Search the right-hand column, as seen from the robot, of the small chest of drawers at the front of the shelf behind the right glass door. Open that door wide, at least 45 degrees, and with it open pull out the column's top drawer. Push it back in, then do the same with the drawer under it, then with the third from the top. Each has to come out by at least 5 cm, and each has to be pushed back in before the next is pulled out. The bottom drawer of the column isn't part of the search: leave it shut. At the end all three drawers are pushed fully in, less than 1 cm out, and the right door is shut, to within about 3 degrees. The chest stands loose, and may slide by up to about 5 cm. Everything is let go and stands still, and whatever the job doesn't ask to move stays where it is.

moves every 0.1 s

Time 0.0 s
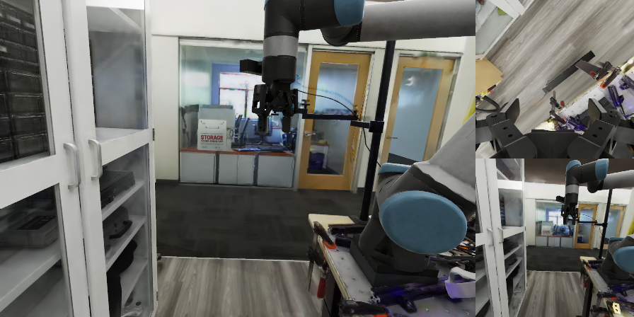C513 R524515391503600499569499572085

R491501501502498503500
R482502502503497505500
R465505504507494509500
R455507505509492511500
R441509506513489515500
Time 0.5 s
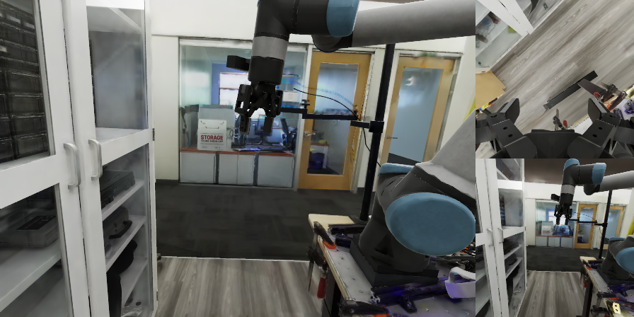C513 R510516393489599508563501578085

R435509507514489517500
R430510507514488519500
R429510508513488519500
R430511507512487520500
R430511507511487520500
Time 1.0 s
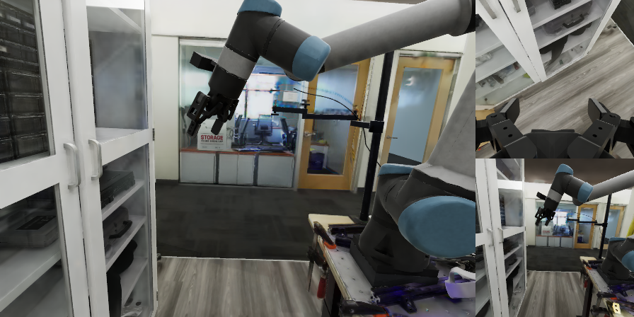C513 R477519396456587523547500588085

R431511507510487520500
R430511507509488520500
R431511506508488521500
R431511505508488522500
R439509505506489519500
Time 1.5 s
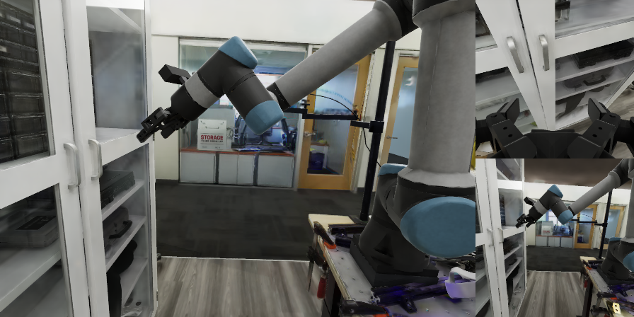C513 R445523400426563522529500596085

R447508505505491516500
R463505504503493511500
R473505502502495509500
R488503501501498504500
R495503501
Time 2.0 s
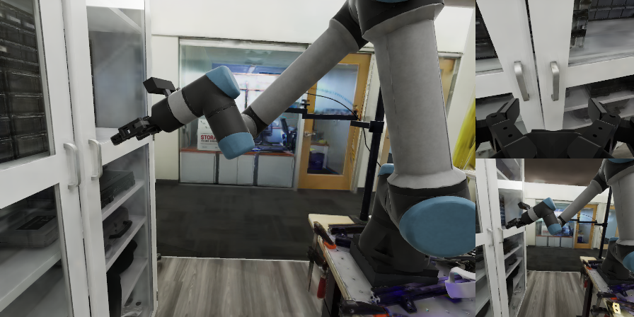C513 R431524401415550518520500598085

hold
hold
hold
R493506502500499500460
R486511504500499500460
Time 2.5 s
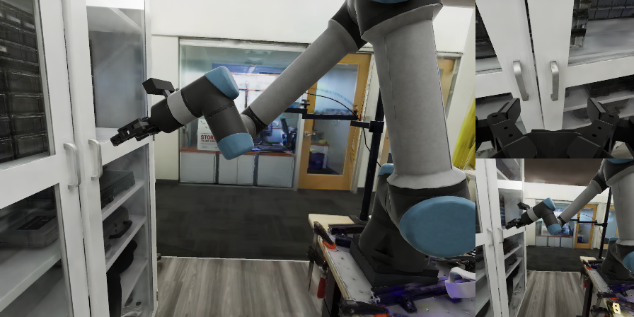C513 R430525401415550517520500598075

R475517506500499500460
R471519507500500499472
R471519507500500499487
R475517506
R480514504
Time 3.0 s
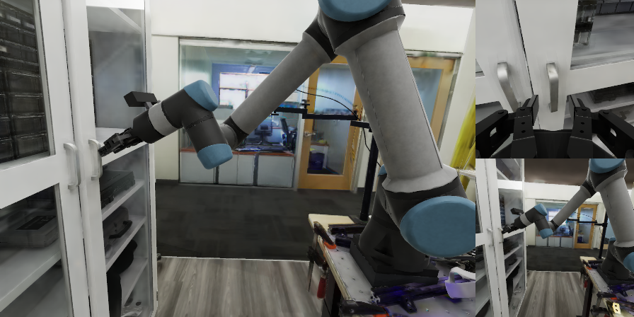C513 R418533404415550517520500598039

R483511503
R487509502
R488508502
R493506501
R497503500
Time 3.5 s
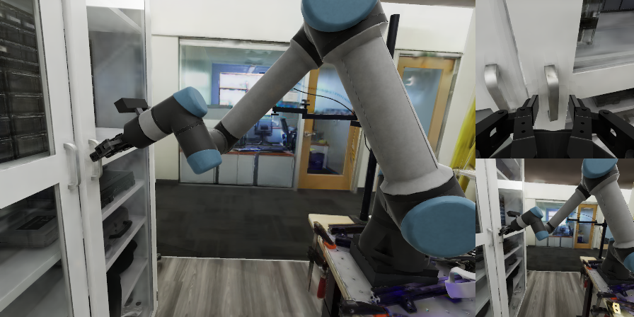C513 R413536405415550517520500598039

hold
hold
R500501499500500500461
R500501499500500500461
R500501500500500500463
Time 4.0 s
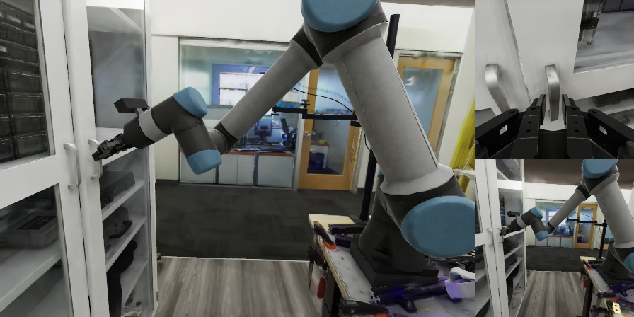C513 R413536405415550517520500598017

R500501500500500500478
R505501500500500500487
R510501501500500500487
R516501502500500500487
R518501502
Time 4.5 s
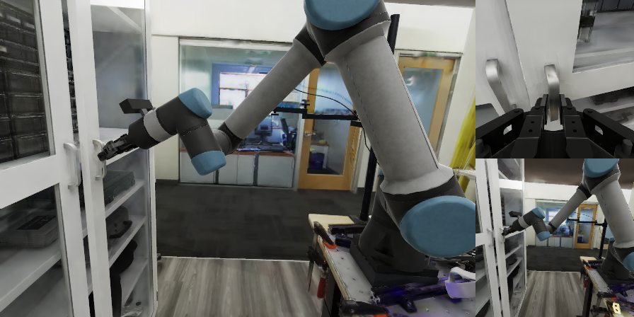C513 R416536406415550517520500598013

R519501502
R518501503
R518501503
R519501503
R519501504
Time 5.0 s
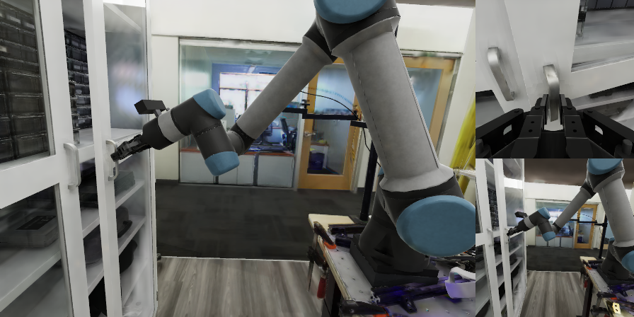C513 R424536407415550517520500598014

R518500504
R515501503
R513501503
R508500502
R504500501
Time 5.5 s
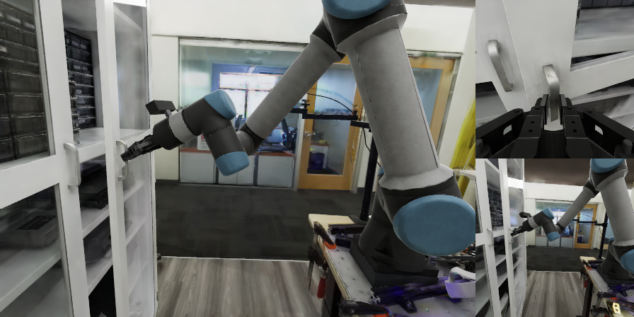C513 R429536408415550517520500598014

hold
hold
hold
R502499501500500500535
R502499501500500500535
R508496498500502500535
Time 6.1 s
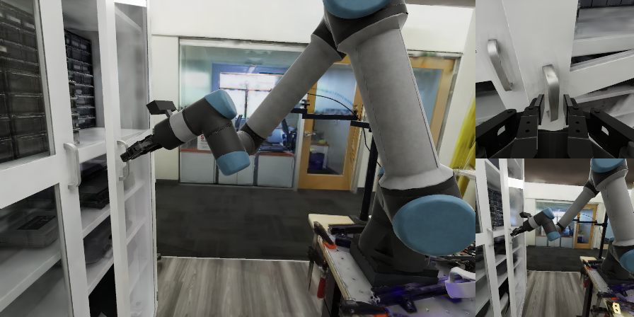C513 R430536408415550517520500598031

R514492495500504500523
R515486490500511500511
R511482487500517500500
R501478484500523500500
R494476484500525501500
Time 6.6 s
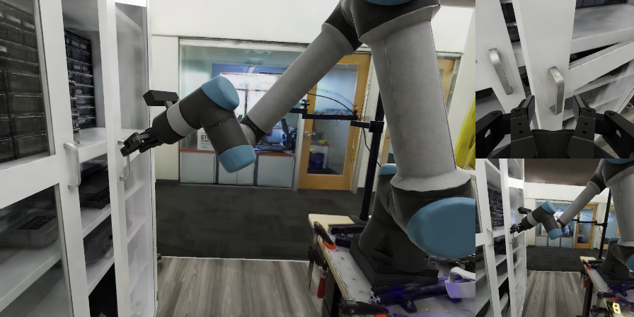C513 R434530403422551536542499591048

R489475483500526501500
R489477484500527501500
R490478484500526500500
R490479485500525501500
R492484488500518501500
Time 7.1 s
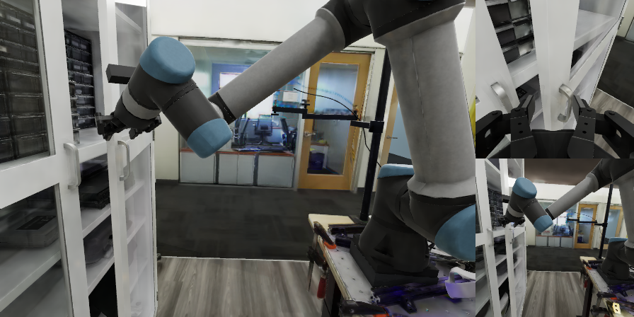C513 R430520396442550564574500567048

R494488491500514501500
R497495495500506500500
R498497497500503500500
hold
hold
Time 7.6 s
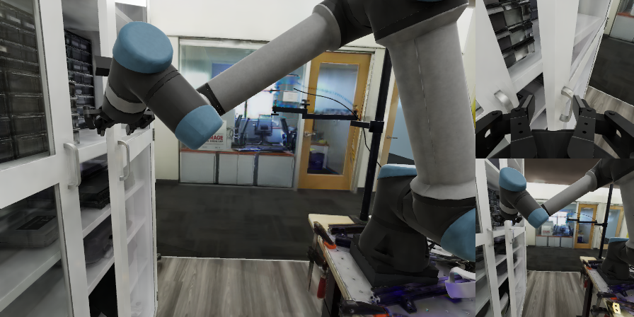C513 R429518395448550569580500560048

hold
hold
R495499506
R491498512500502500500
R487498518
R486498519500503500500
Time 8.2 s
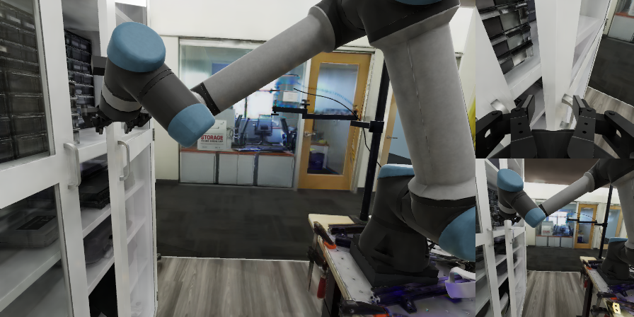C513 R426518399450550570581500559048

R491499518
R496499516
R504500511
R508499508
R514498505
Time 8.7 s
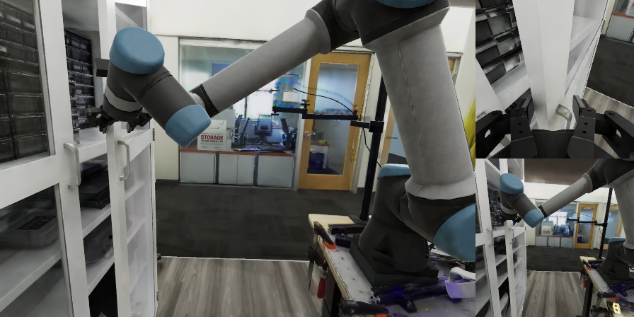C513 R425518404451550571582499558048

R518496505500498500500
R527495507500496500500
R535495509499494500500
R545494513499494500500
R552493516499493500500
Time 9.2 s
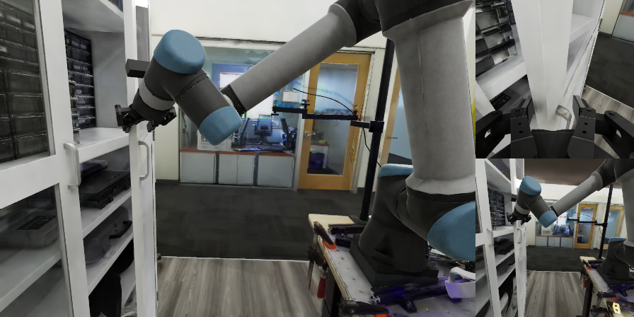C513 R440517407446552566577499563048

R558492521500492500500
R560491523499491500500
R560491526499491500500
R559492528499491500500
R557493531500491500500
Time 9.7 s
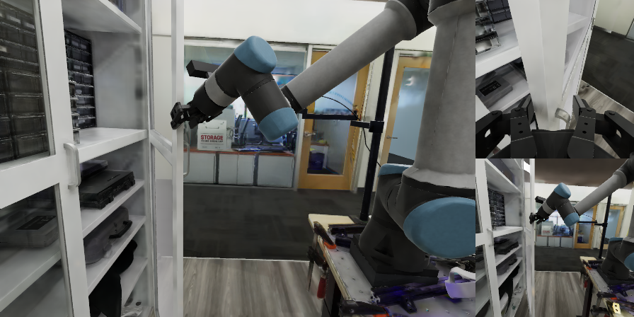C513 R466514418437553557568500574048

R556492532500491500500
R555492535500491500500
R554493536500491500500
R552493539500491499500
R551494540500491499500
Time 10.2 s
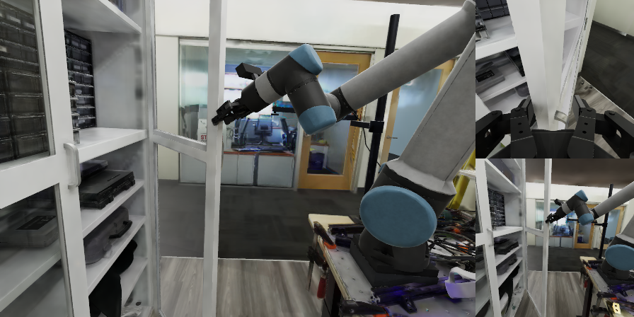C513 R491512435430554547556500583048

R549494543499491499500
R547494544499492500500
R542494543500492500500
R538495541500493500500
R532496536500493499500
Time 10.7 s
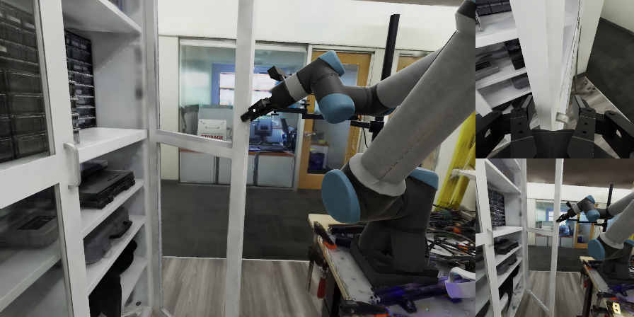C513 R510510454425555537545501589048

R527495533500494499500
R521496528501495500500
R518496525501496500500
R514497520500497500500
R512497518500497499500
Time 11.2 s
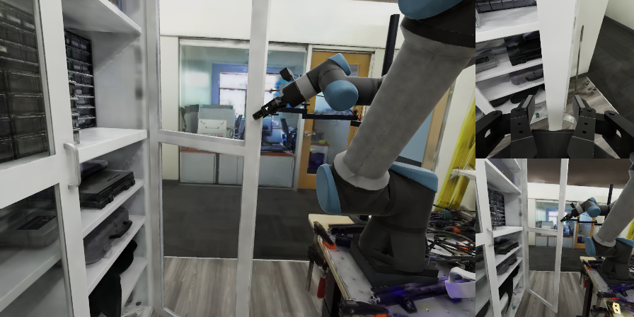C513 R519508466423556532538500592048

R509498515
R508498513500498500500
R506498510
R506498509500498500500
R505498508
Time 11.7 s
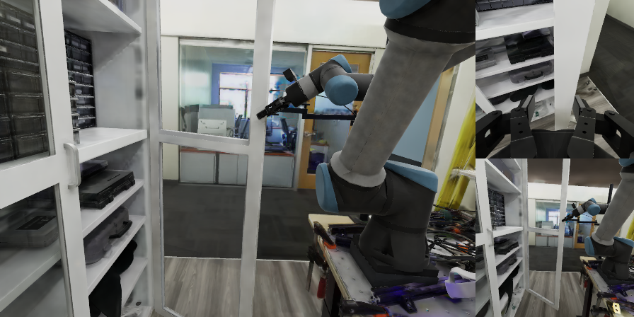C513 R522508471423556529536500593048

R505498508501498500500
R503498505
R501498503
hold
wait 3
R509499497
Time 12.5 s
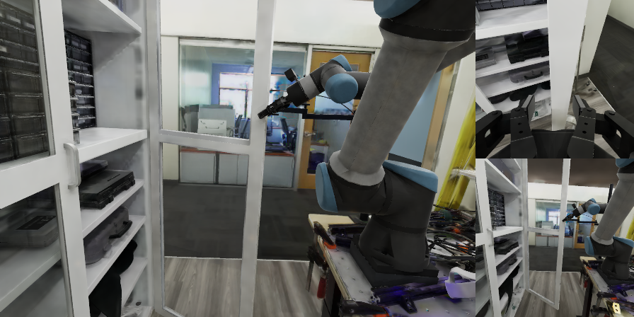C513 R524507472422556529535500594048

R518500495
R529500491
R533500489
R522499474500498500500
R508497460500496500500
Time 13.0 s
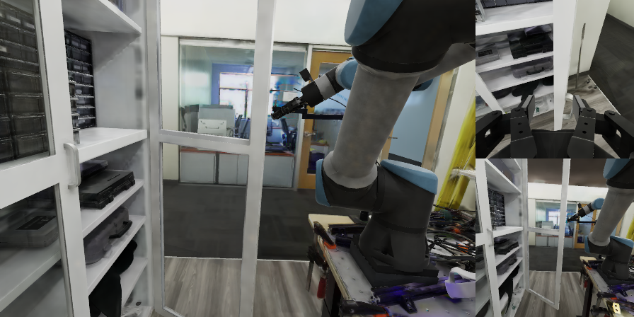C513 R534507465422556527533500594048

R490496448500495501500
R483496446500495501500
R470495453497497503500
R462494460494500504500
R458494470492503506500
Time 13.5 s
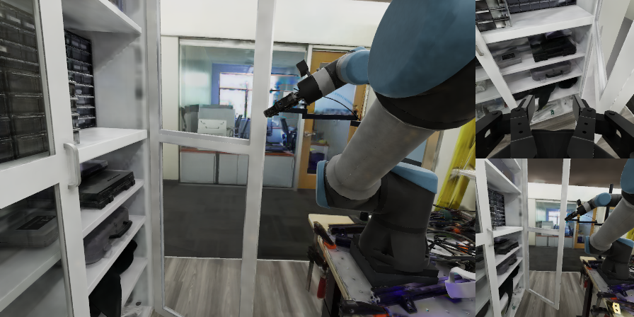C513 R523505445419554522529506595048

R459495475492504506500
R460495480492504506500
R459496480491504505500
R455495478490504506500
R451495476489505507500
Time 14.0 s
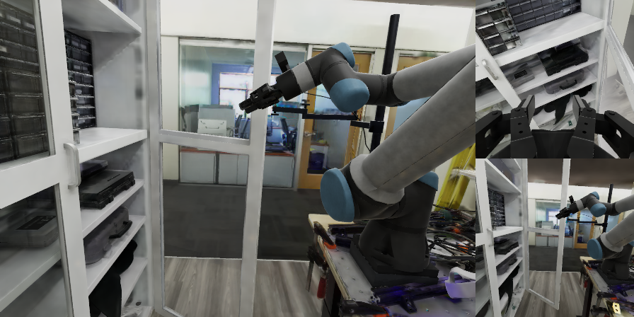C513 R504501435415549521534521592048

R443494473487506509500
R437493473485506509500
R431492475482506511500
R430491479481506512500
R429492483478505514500
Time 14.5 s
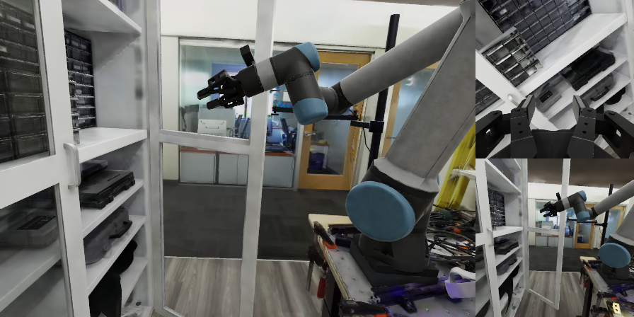C513 R474497424409539517536549579048

R428492486477505514500
R426492491474503515500
R426492494473503515500
R427492499471501516500
R427492500470501515500
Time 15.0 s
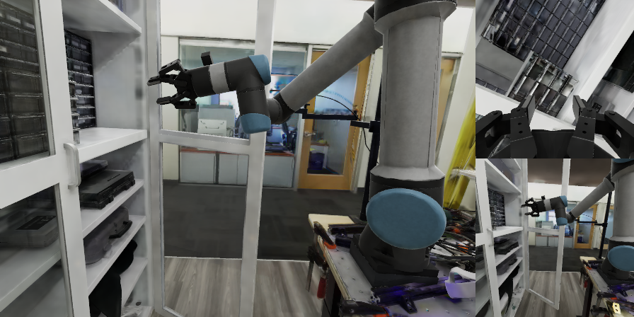C513 R440493421403521509523584549048

R427492502469499515500
R427493501469498514500
R435494501472496512500
R443495500475496510500
R460496500482497507500
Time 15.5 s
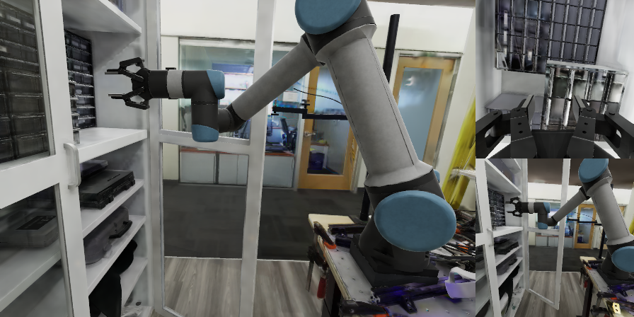C513 R411489422400503500503600508048

R472498499487498505500
R488500499494499502500
R494501499497499501500
hold
hold
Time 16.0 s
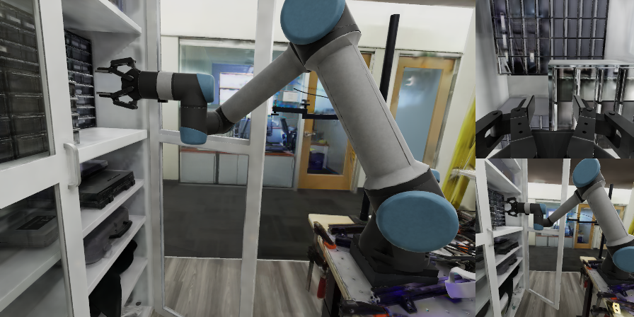C513 R405489422400500498500600500048

hold
hold
R490502499500500500477
R479502499500500500477
R467502499500499500479
R462502499500499500495
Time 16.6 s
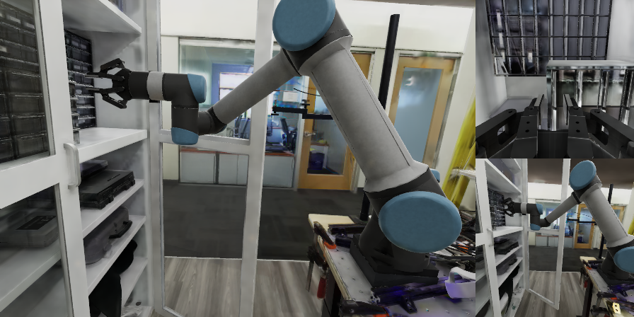C513 R398489422400500497500600500025

R466502499
R472502499
R480501499
R482501499
R490501500
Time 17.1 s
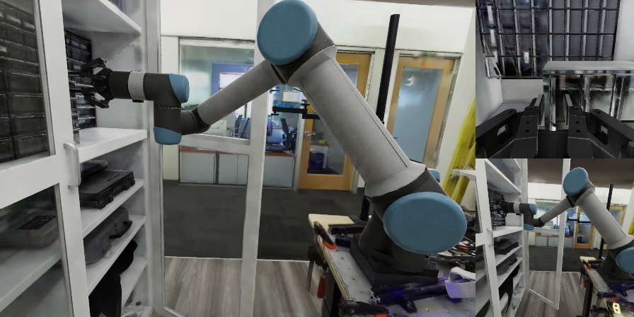C513 R387490421400500497500600500025

R496501500
hold
hold
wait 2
R500500500500500500475
R500499500500500500475
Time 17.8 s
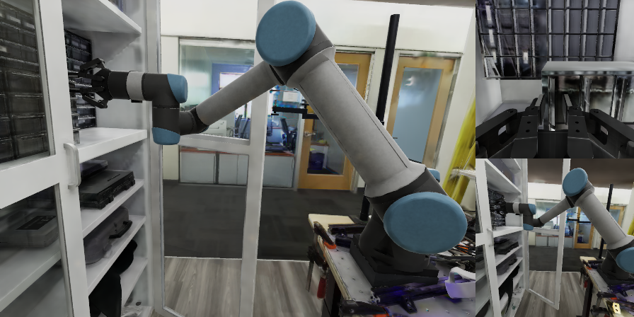C513 R386490421400500497500600500016

R500499500500500500476
R500499500500500500492
R507499500500500500493
R514499501500500500493
R523500501500500500493
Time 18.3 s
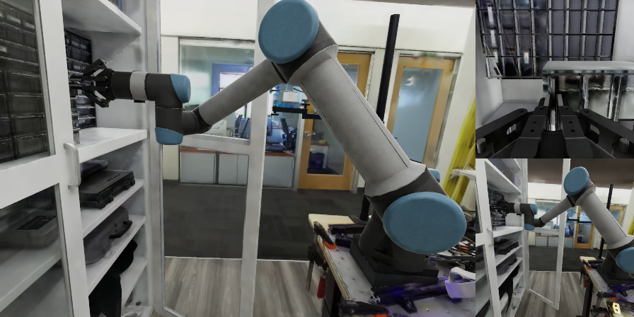C513 R389490422400500497500600500007

R527499501
R530499501
R529499501
R524499501
R519499501
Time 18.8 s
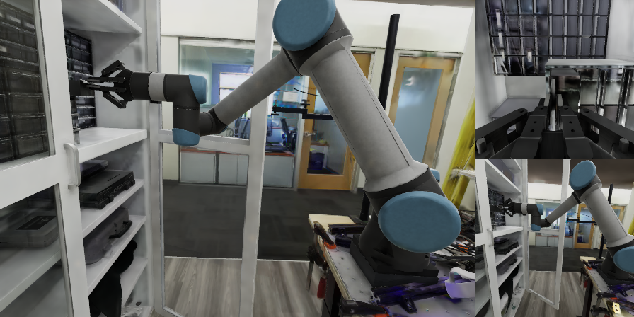C513 R401490422400500497500600500007

R510499501
R505499500
hold
hold
R491499500500500500519
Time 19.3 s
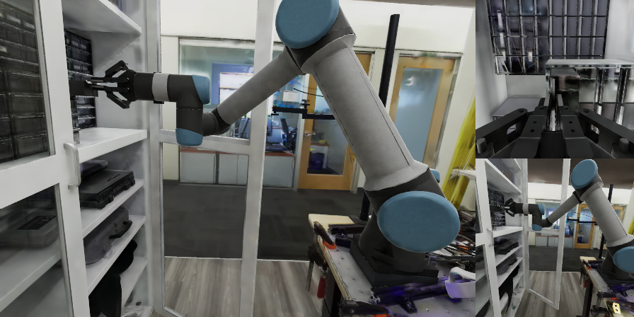C513 R402490422400500497500600500007

R482499500500500500519
R470499500500500500519
R467500499500500500508
R468501499
R473501499
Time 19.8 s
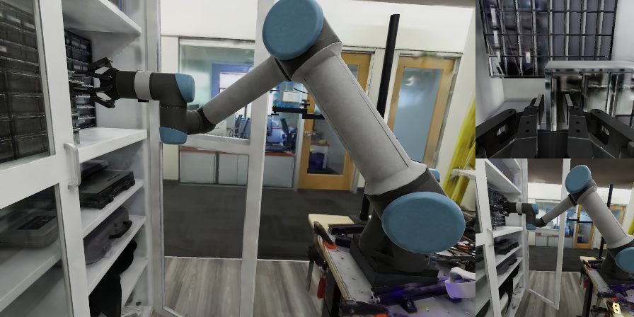C513 R390489422400500497500600500026

R480501500
R485501499
R492502500
R496502500
R498502500
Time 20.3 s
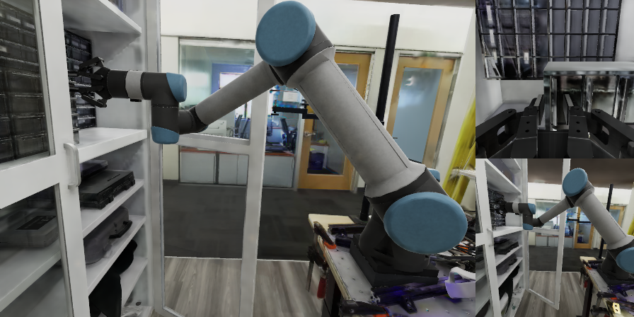C513 R385489421400500497500600500026

R499502500
R499502500
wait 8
R509500500
R518500501
R521508501
R517515501
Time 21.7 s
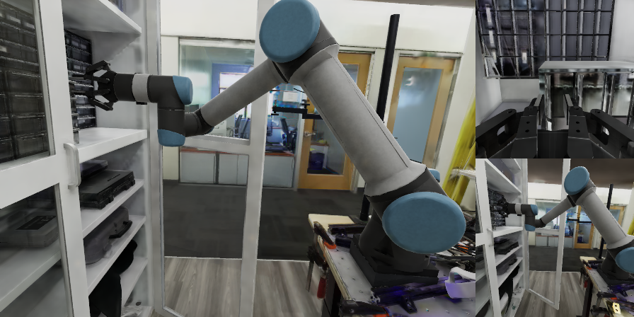C513 R390492422400500497500600500026

R509524501
R503529501
R493522501
R487511501
R484501500
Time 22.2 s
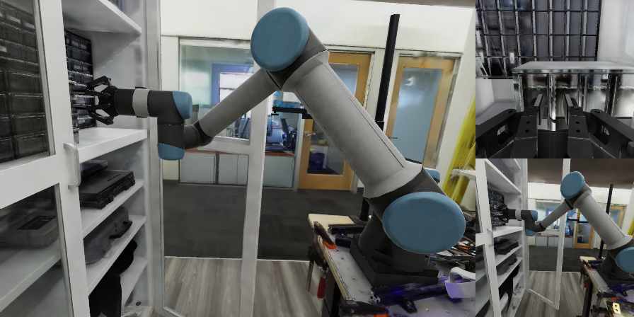C513 R389501422400500497500600500026

R485500500
R491499500
R497500500
hold
hold
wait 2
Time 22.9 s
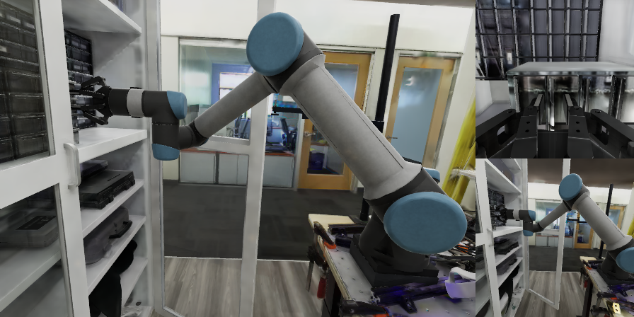C513 R386501422400500497500600500026

R500498500500500500474
R500498500500500500474
R500498500500500500476
R500498500500500500491
R507499500500500500493
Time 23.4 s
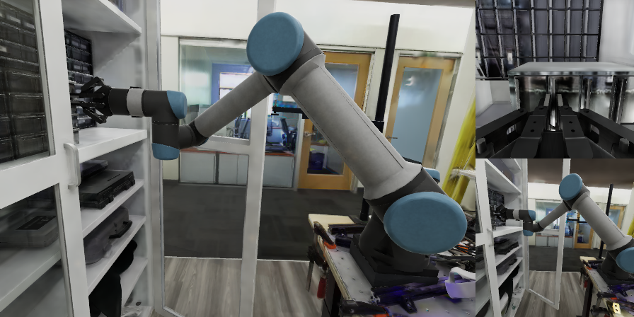C513 R386501422400500497500600500007

R515500500500500500493
R523500501500500500493
R527499501
R529499501
R529500501
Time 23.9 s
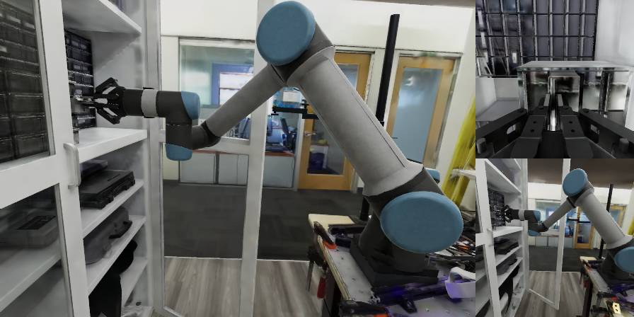C513 R396501422400500497500600500007

R524499501
R519499501
R510499500
R505499500
hold
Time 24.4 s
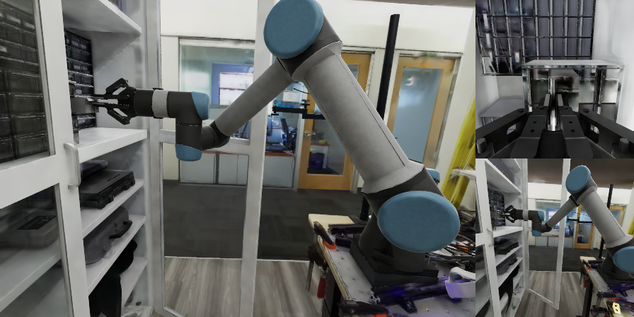C513 R402501422400500497500600500007

hold
R491499500500499500519
R481499499500499500519
R471499499500500500519
R467500499500500500508
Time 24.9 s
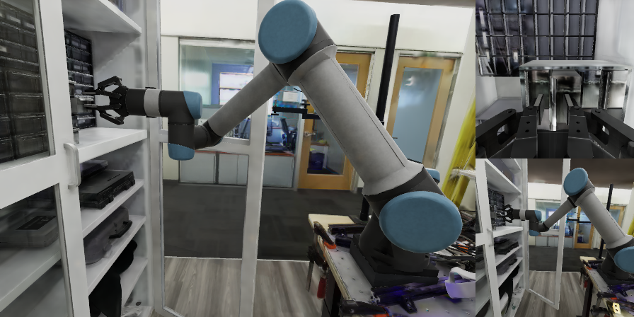C513 R395500422400500497500600500025

R469501499
R473501499
R481501499
R485501500
R492501500
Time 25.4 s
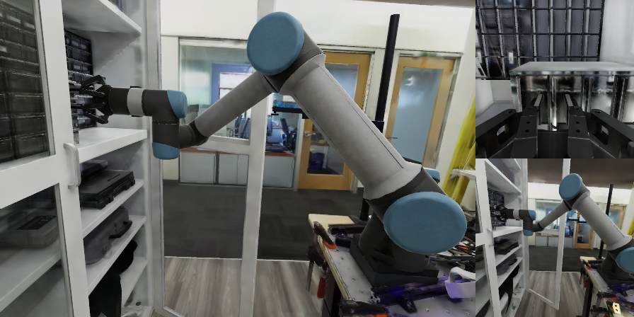C513 R385500422400500497500600500026

R496501500
hold
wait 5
R508502500
R517502500
R521510501
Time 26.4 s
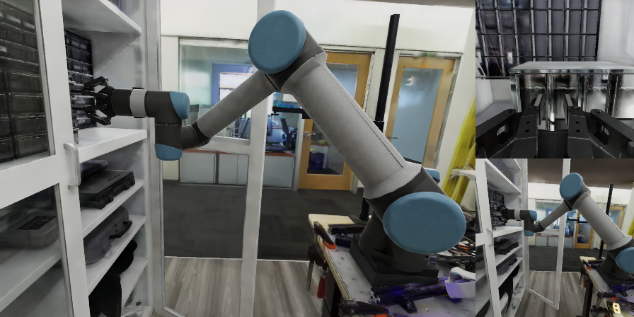C513 R388502422400500497500600500026

R517517501
R508526501
R502530501
R492523501
R486512500
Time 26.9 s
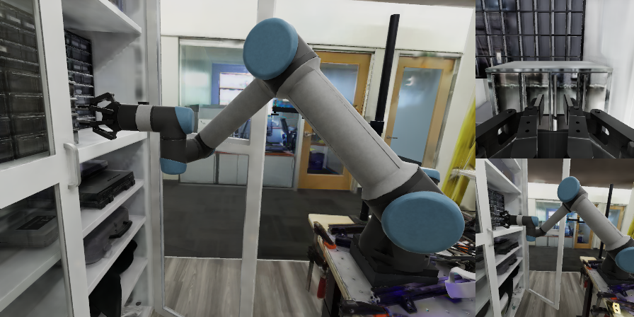C513 R390511422400500497500600500026

R483503500
R484501500
R490501500
R496501500
hold
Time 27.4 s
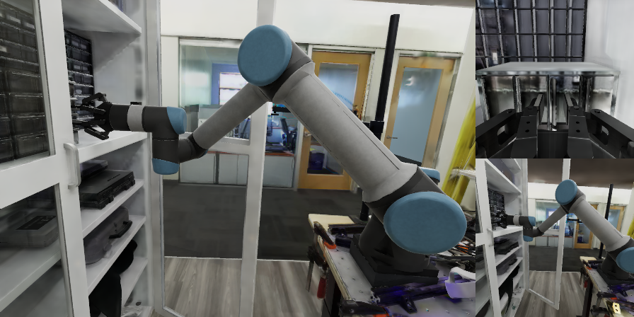C513 R385512422400500497500600500026

hold
hold
hold
R499500500500499500474
R499500500500499500474
R499500500500500500476
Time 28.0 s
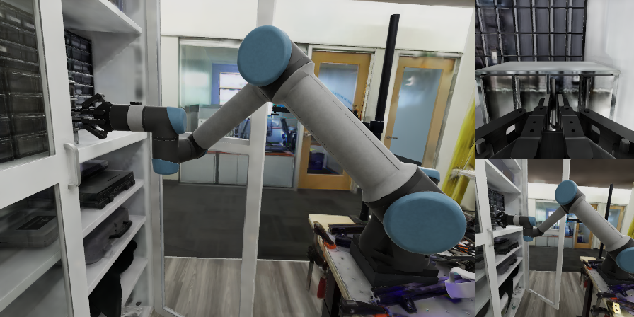C513 R385512422400500496500600500008

R500501500500500500491
R507500501500500500493
R514500501500500500493
R523500501500500500493
R526500501
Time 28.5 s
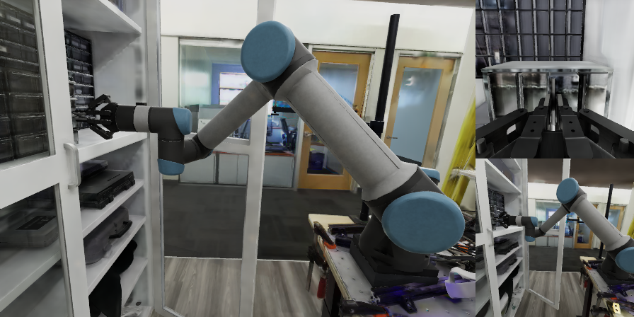C513 R391512422400500496500600500007

R529500501
R529500501
R524500501
R519500501
R510499501
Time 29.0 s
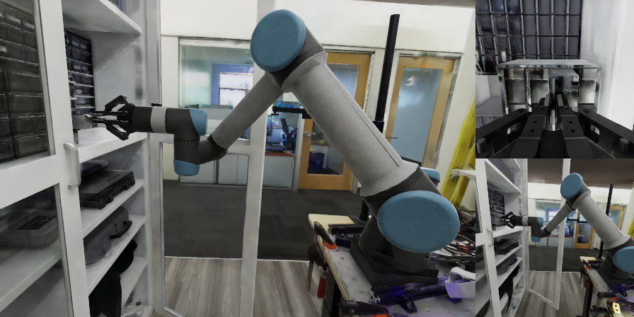C513 R401512422400500496500600500007

R505499500
hold
hold
R491500500500500500519
R481500500500500500519
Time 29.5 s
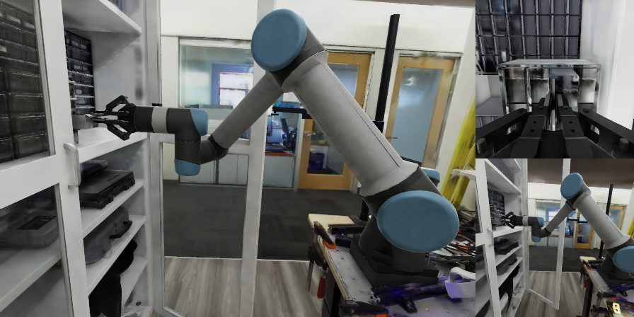C513 R400512422400500496500600500012

R470500499500500500519
R467500498500500499507
R469500498
R473500498
R481500498
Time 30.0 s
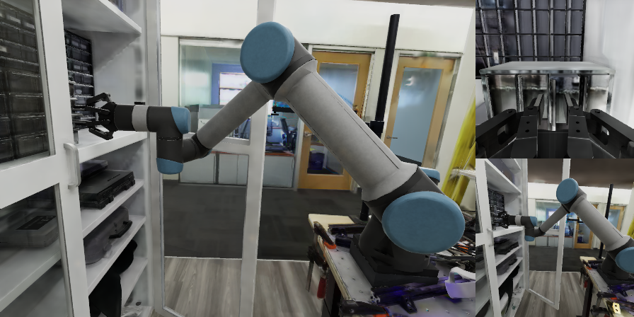C513 R387512422400500496500600500025

R485500498
R492501499
R496501499
hold
hold
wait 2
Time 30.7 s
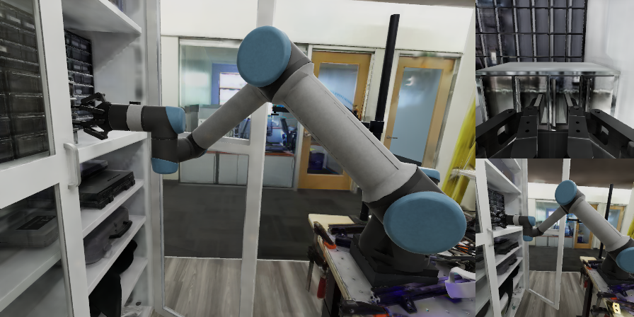C513 R384512422400500496500600500025

R509501500500500500526
R519501500500500500526
R536499499504501499524
R546496498508502497511
R562494496520503492500
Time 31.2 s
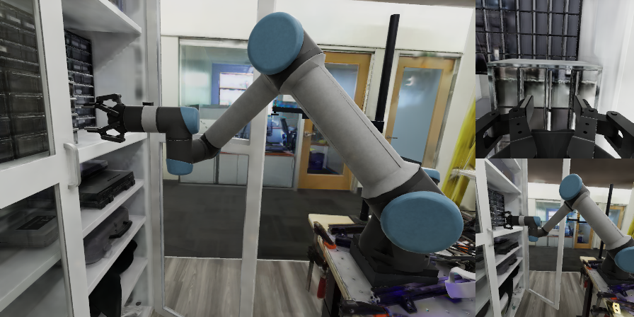C513 R398513421400504498504600507051

R570492494529504488500
R577491493534503486500
R577491493533502485500
R578492496532500485500
R577493498531499485500
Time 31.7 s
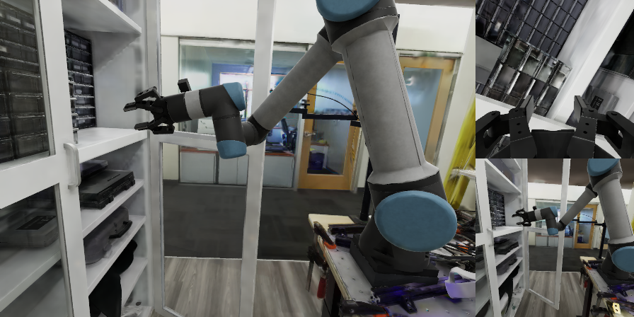C513 R432511418404526508526581553051

R577494504528497486500
R577495507526495486500
R577496512524494488500
R577497514523493489500
R576498517521492490500
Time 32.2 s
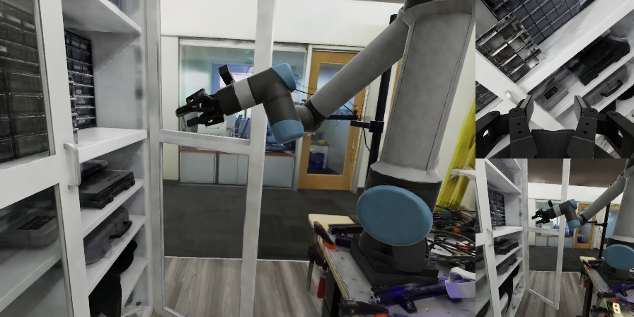C513 R467510423410541513534547581051

R575498519520491490500
R573498519519491490500
R571498519519491491500
R564498517517492492500
R556498517515492493500
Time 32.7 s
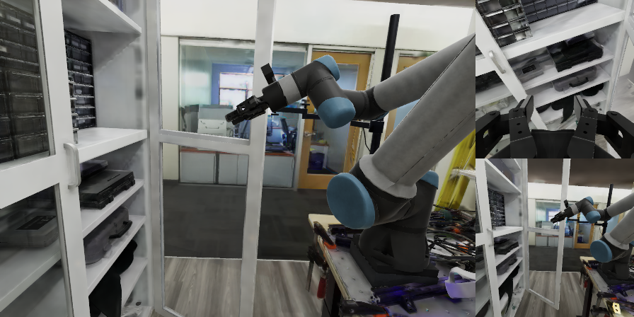C513 R499510431415551514526518595051

R549498519511494494500
R545498522510495495500
R543498528508496496500
R543498534508496496500
R539498540506498498500
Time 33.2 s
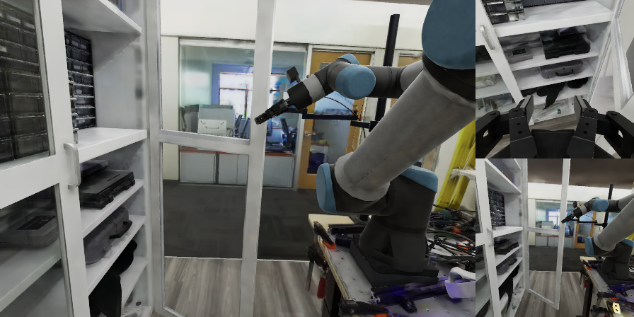C513 R519510443418556514519503598051

R534498543505499499500
R528498544
R526498544501501500500
R523498544
R522499544
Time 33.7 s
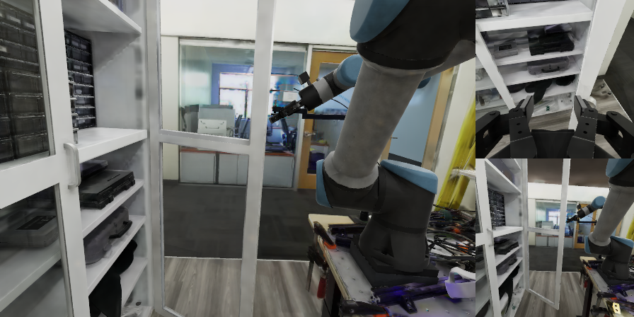C513 R532510463419556516520501598051

R506499535500501500500
R492499525
R480498514
R480499510
R487499504
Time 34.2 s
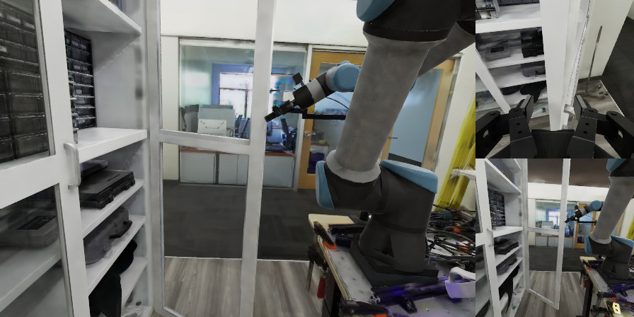C513 R527510472419556517521501598051

R494500501
hold
hold
hold
R497500496
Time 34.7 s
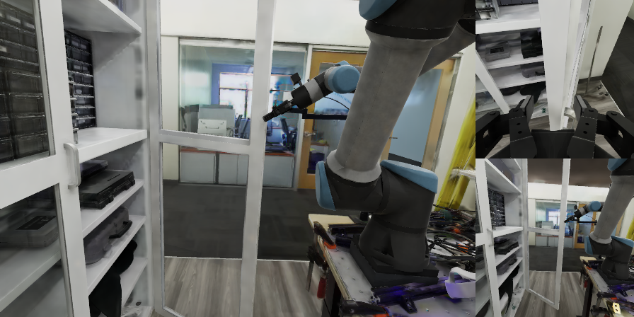C513 R527510472419556517521501598051

R494500493
R492500490
R492500489
R491499486
R490499483501499500500
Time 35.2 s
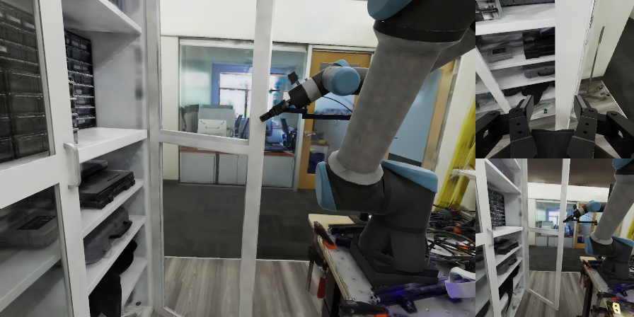C513 R523510468419556517521501598051

R486499476501498500500
R483500470501497501500
R475500461500497501500
R471500456500497501500
R464499451500496501500
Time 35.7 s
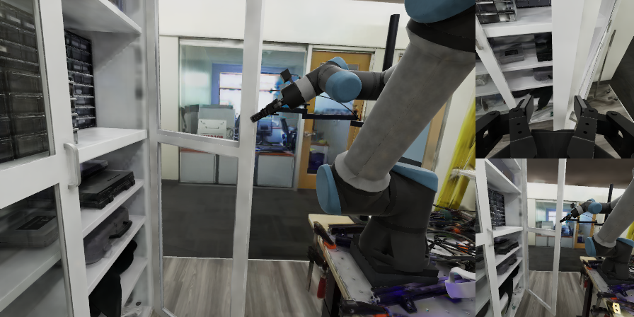C513 R513510452418555514517500599051

R462500450500496501500
R458500450500496501500
R457500452500496501500
R454500454500496501500
R453501456500496501500
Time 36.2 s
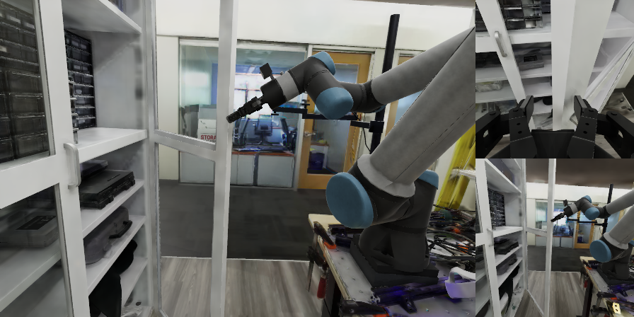C513 R494510430416554509510500599051

R450501458500496501500
R449500461500496501500
R447499463500496501500
R446499465500496501500
R444499468500496501500
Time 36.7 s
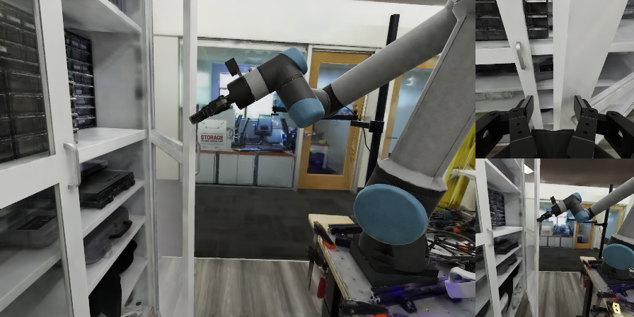C513 R470510413415553504504500600051

R443499470500496501500
R442499473500496501500
R441499475500496501500
R441499478500496501500
R441498480500496501500
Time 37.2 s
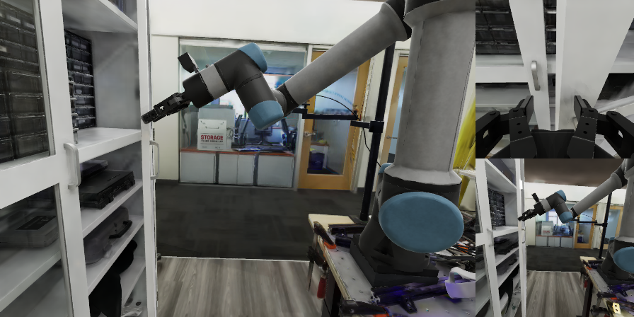C513 R443510402415552498498500600051

R447498485500496501500
R452499488500497501500
R460500491500498501500
R464500492500498501500
R470499495
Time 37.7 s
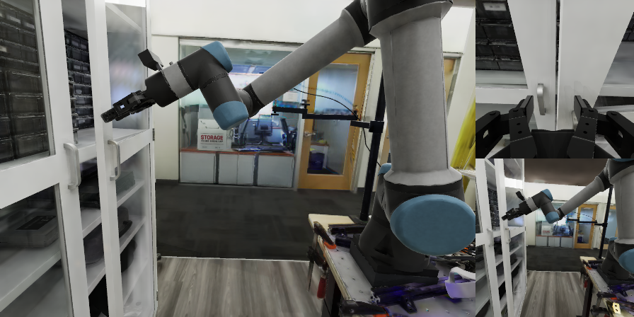C513 R424510397414551495493500600051

R473499496500498500500
R477499497
R479500497499498500500
R483500498
R485500498
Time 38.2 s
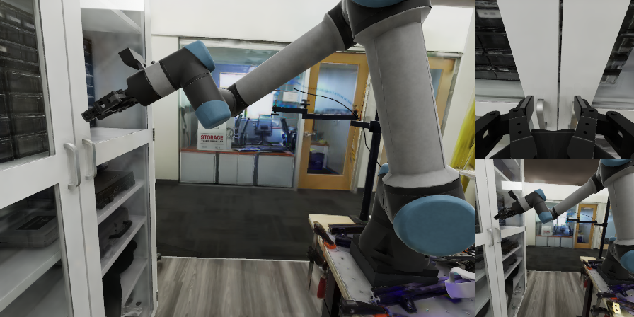C513 R414510396414551492491500600051

R487500498
R488500499500499501500
R489500499
R491499499
R491499499
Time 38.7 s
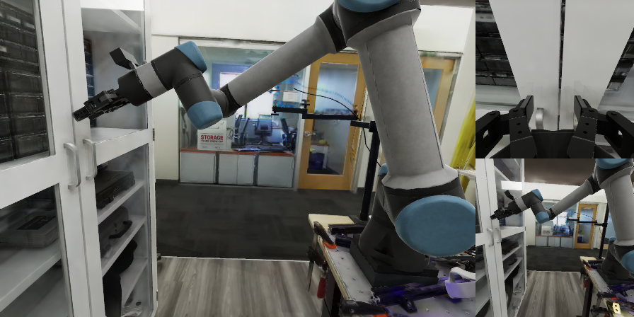C513 R410510395414550492490500600051

R492500500
R494500500
R497500500
hold
hold
hold
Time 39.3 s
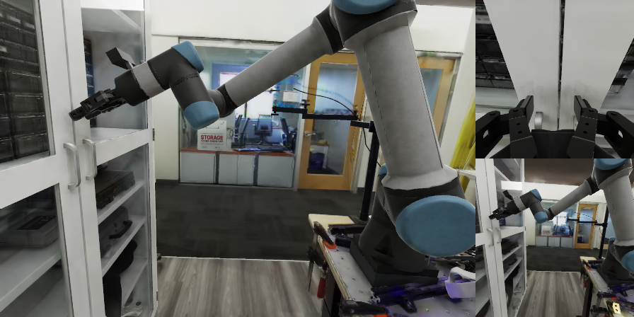C513 R408510395414550491490500600051

R507501502500500500534
R515502505500501500534
R528504510500502500532
R536504514500504500519
R543505516500504500507
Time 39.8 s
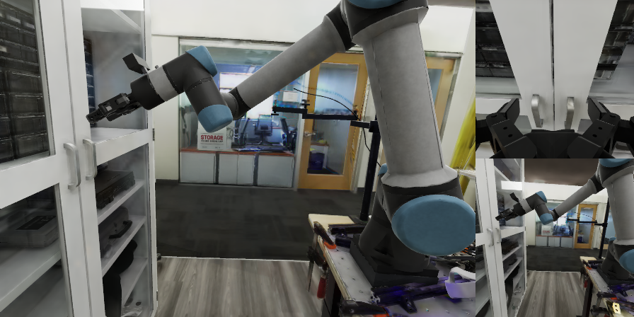C513 R418513399414551494493501600085

R544505516501505500500
R542504516501504501500
R540504516500504501500
R531502512500503501500
R523501508
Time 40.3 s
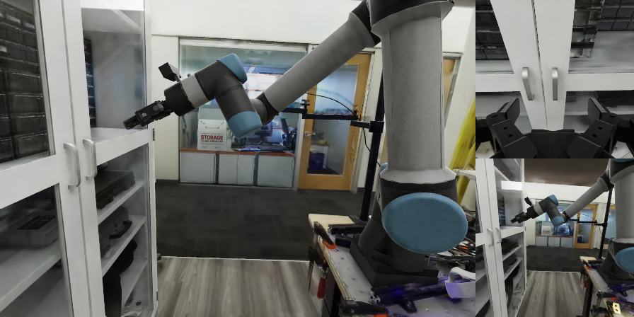C513 R435515405414550499500500600084

R511499504
R506499503
R501498500
R501498500
R501498500
R501498501
R501498500
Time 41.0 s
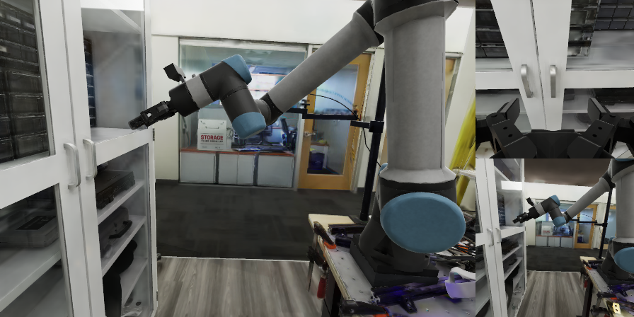C513 R437515406413550500500500600084

hold
hold
hold
hold
hold
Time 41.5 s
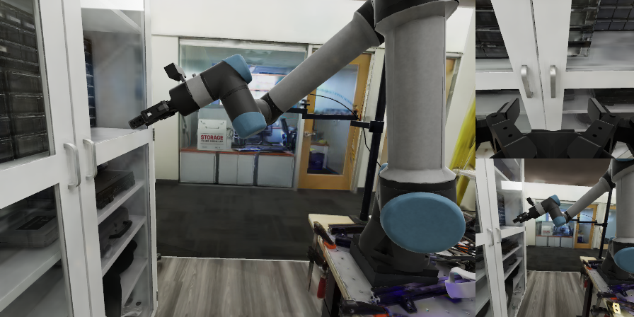C513 R437515406413550500500500600084

hold
hold
hold
hold
hold
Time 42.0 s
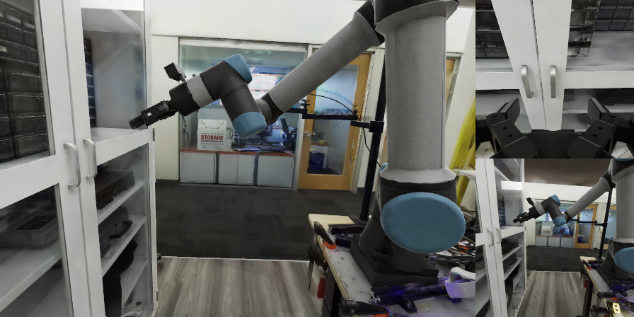C513 R437515406413550500500500600084

hold
hold
hold
hold
hold
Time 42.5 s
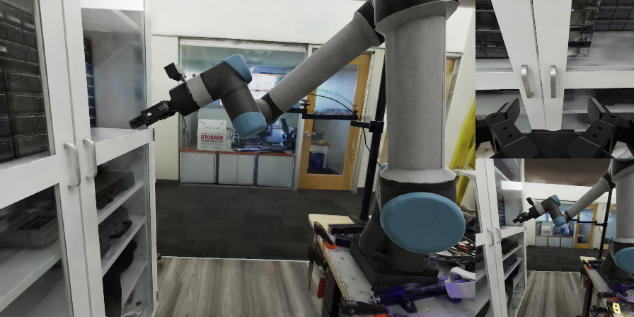C513 R437515406413550500500500600084

done
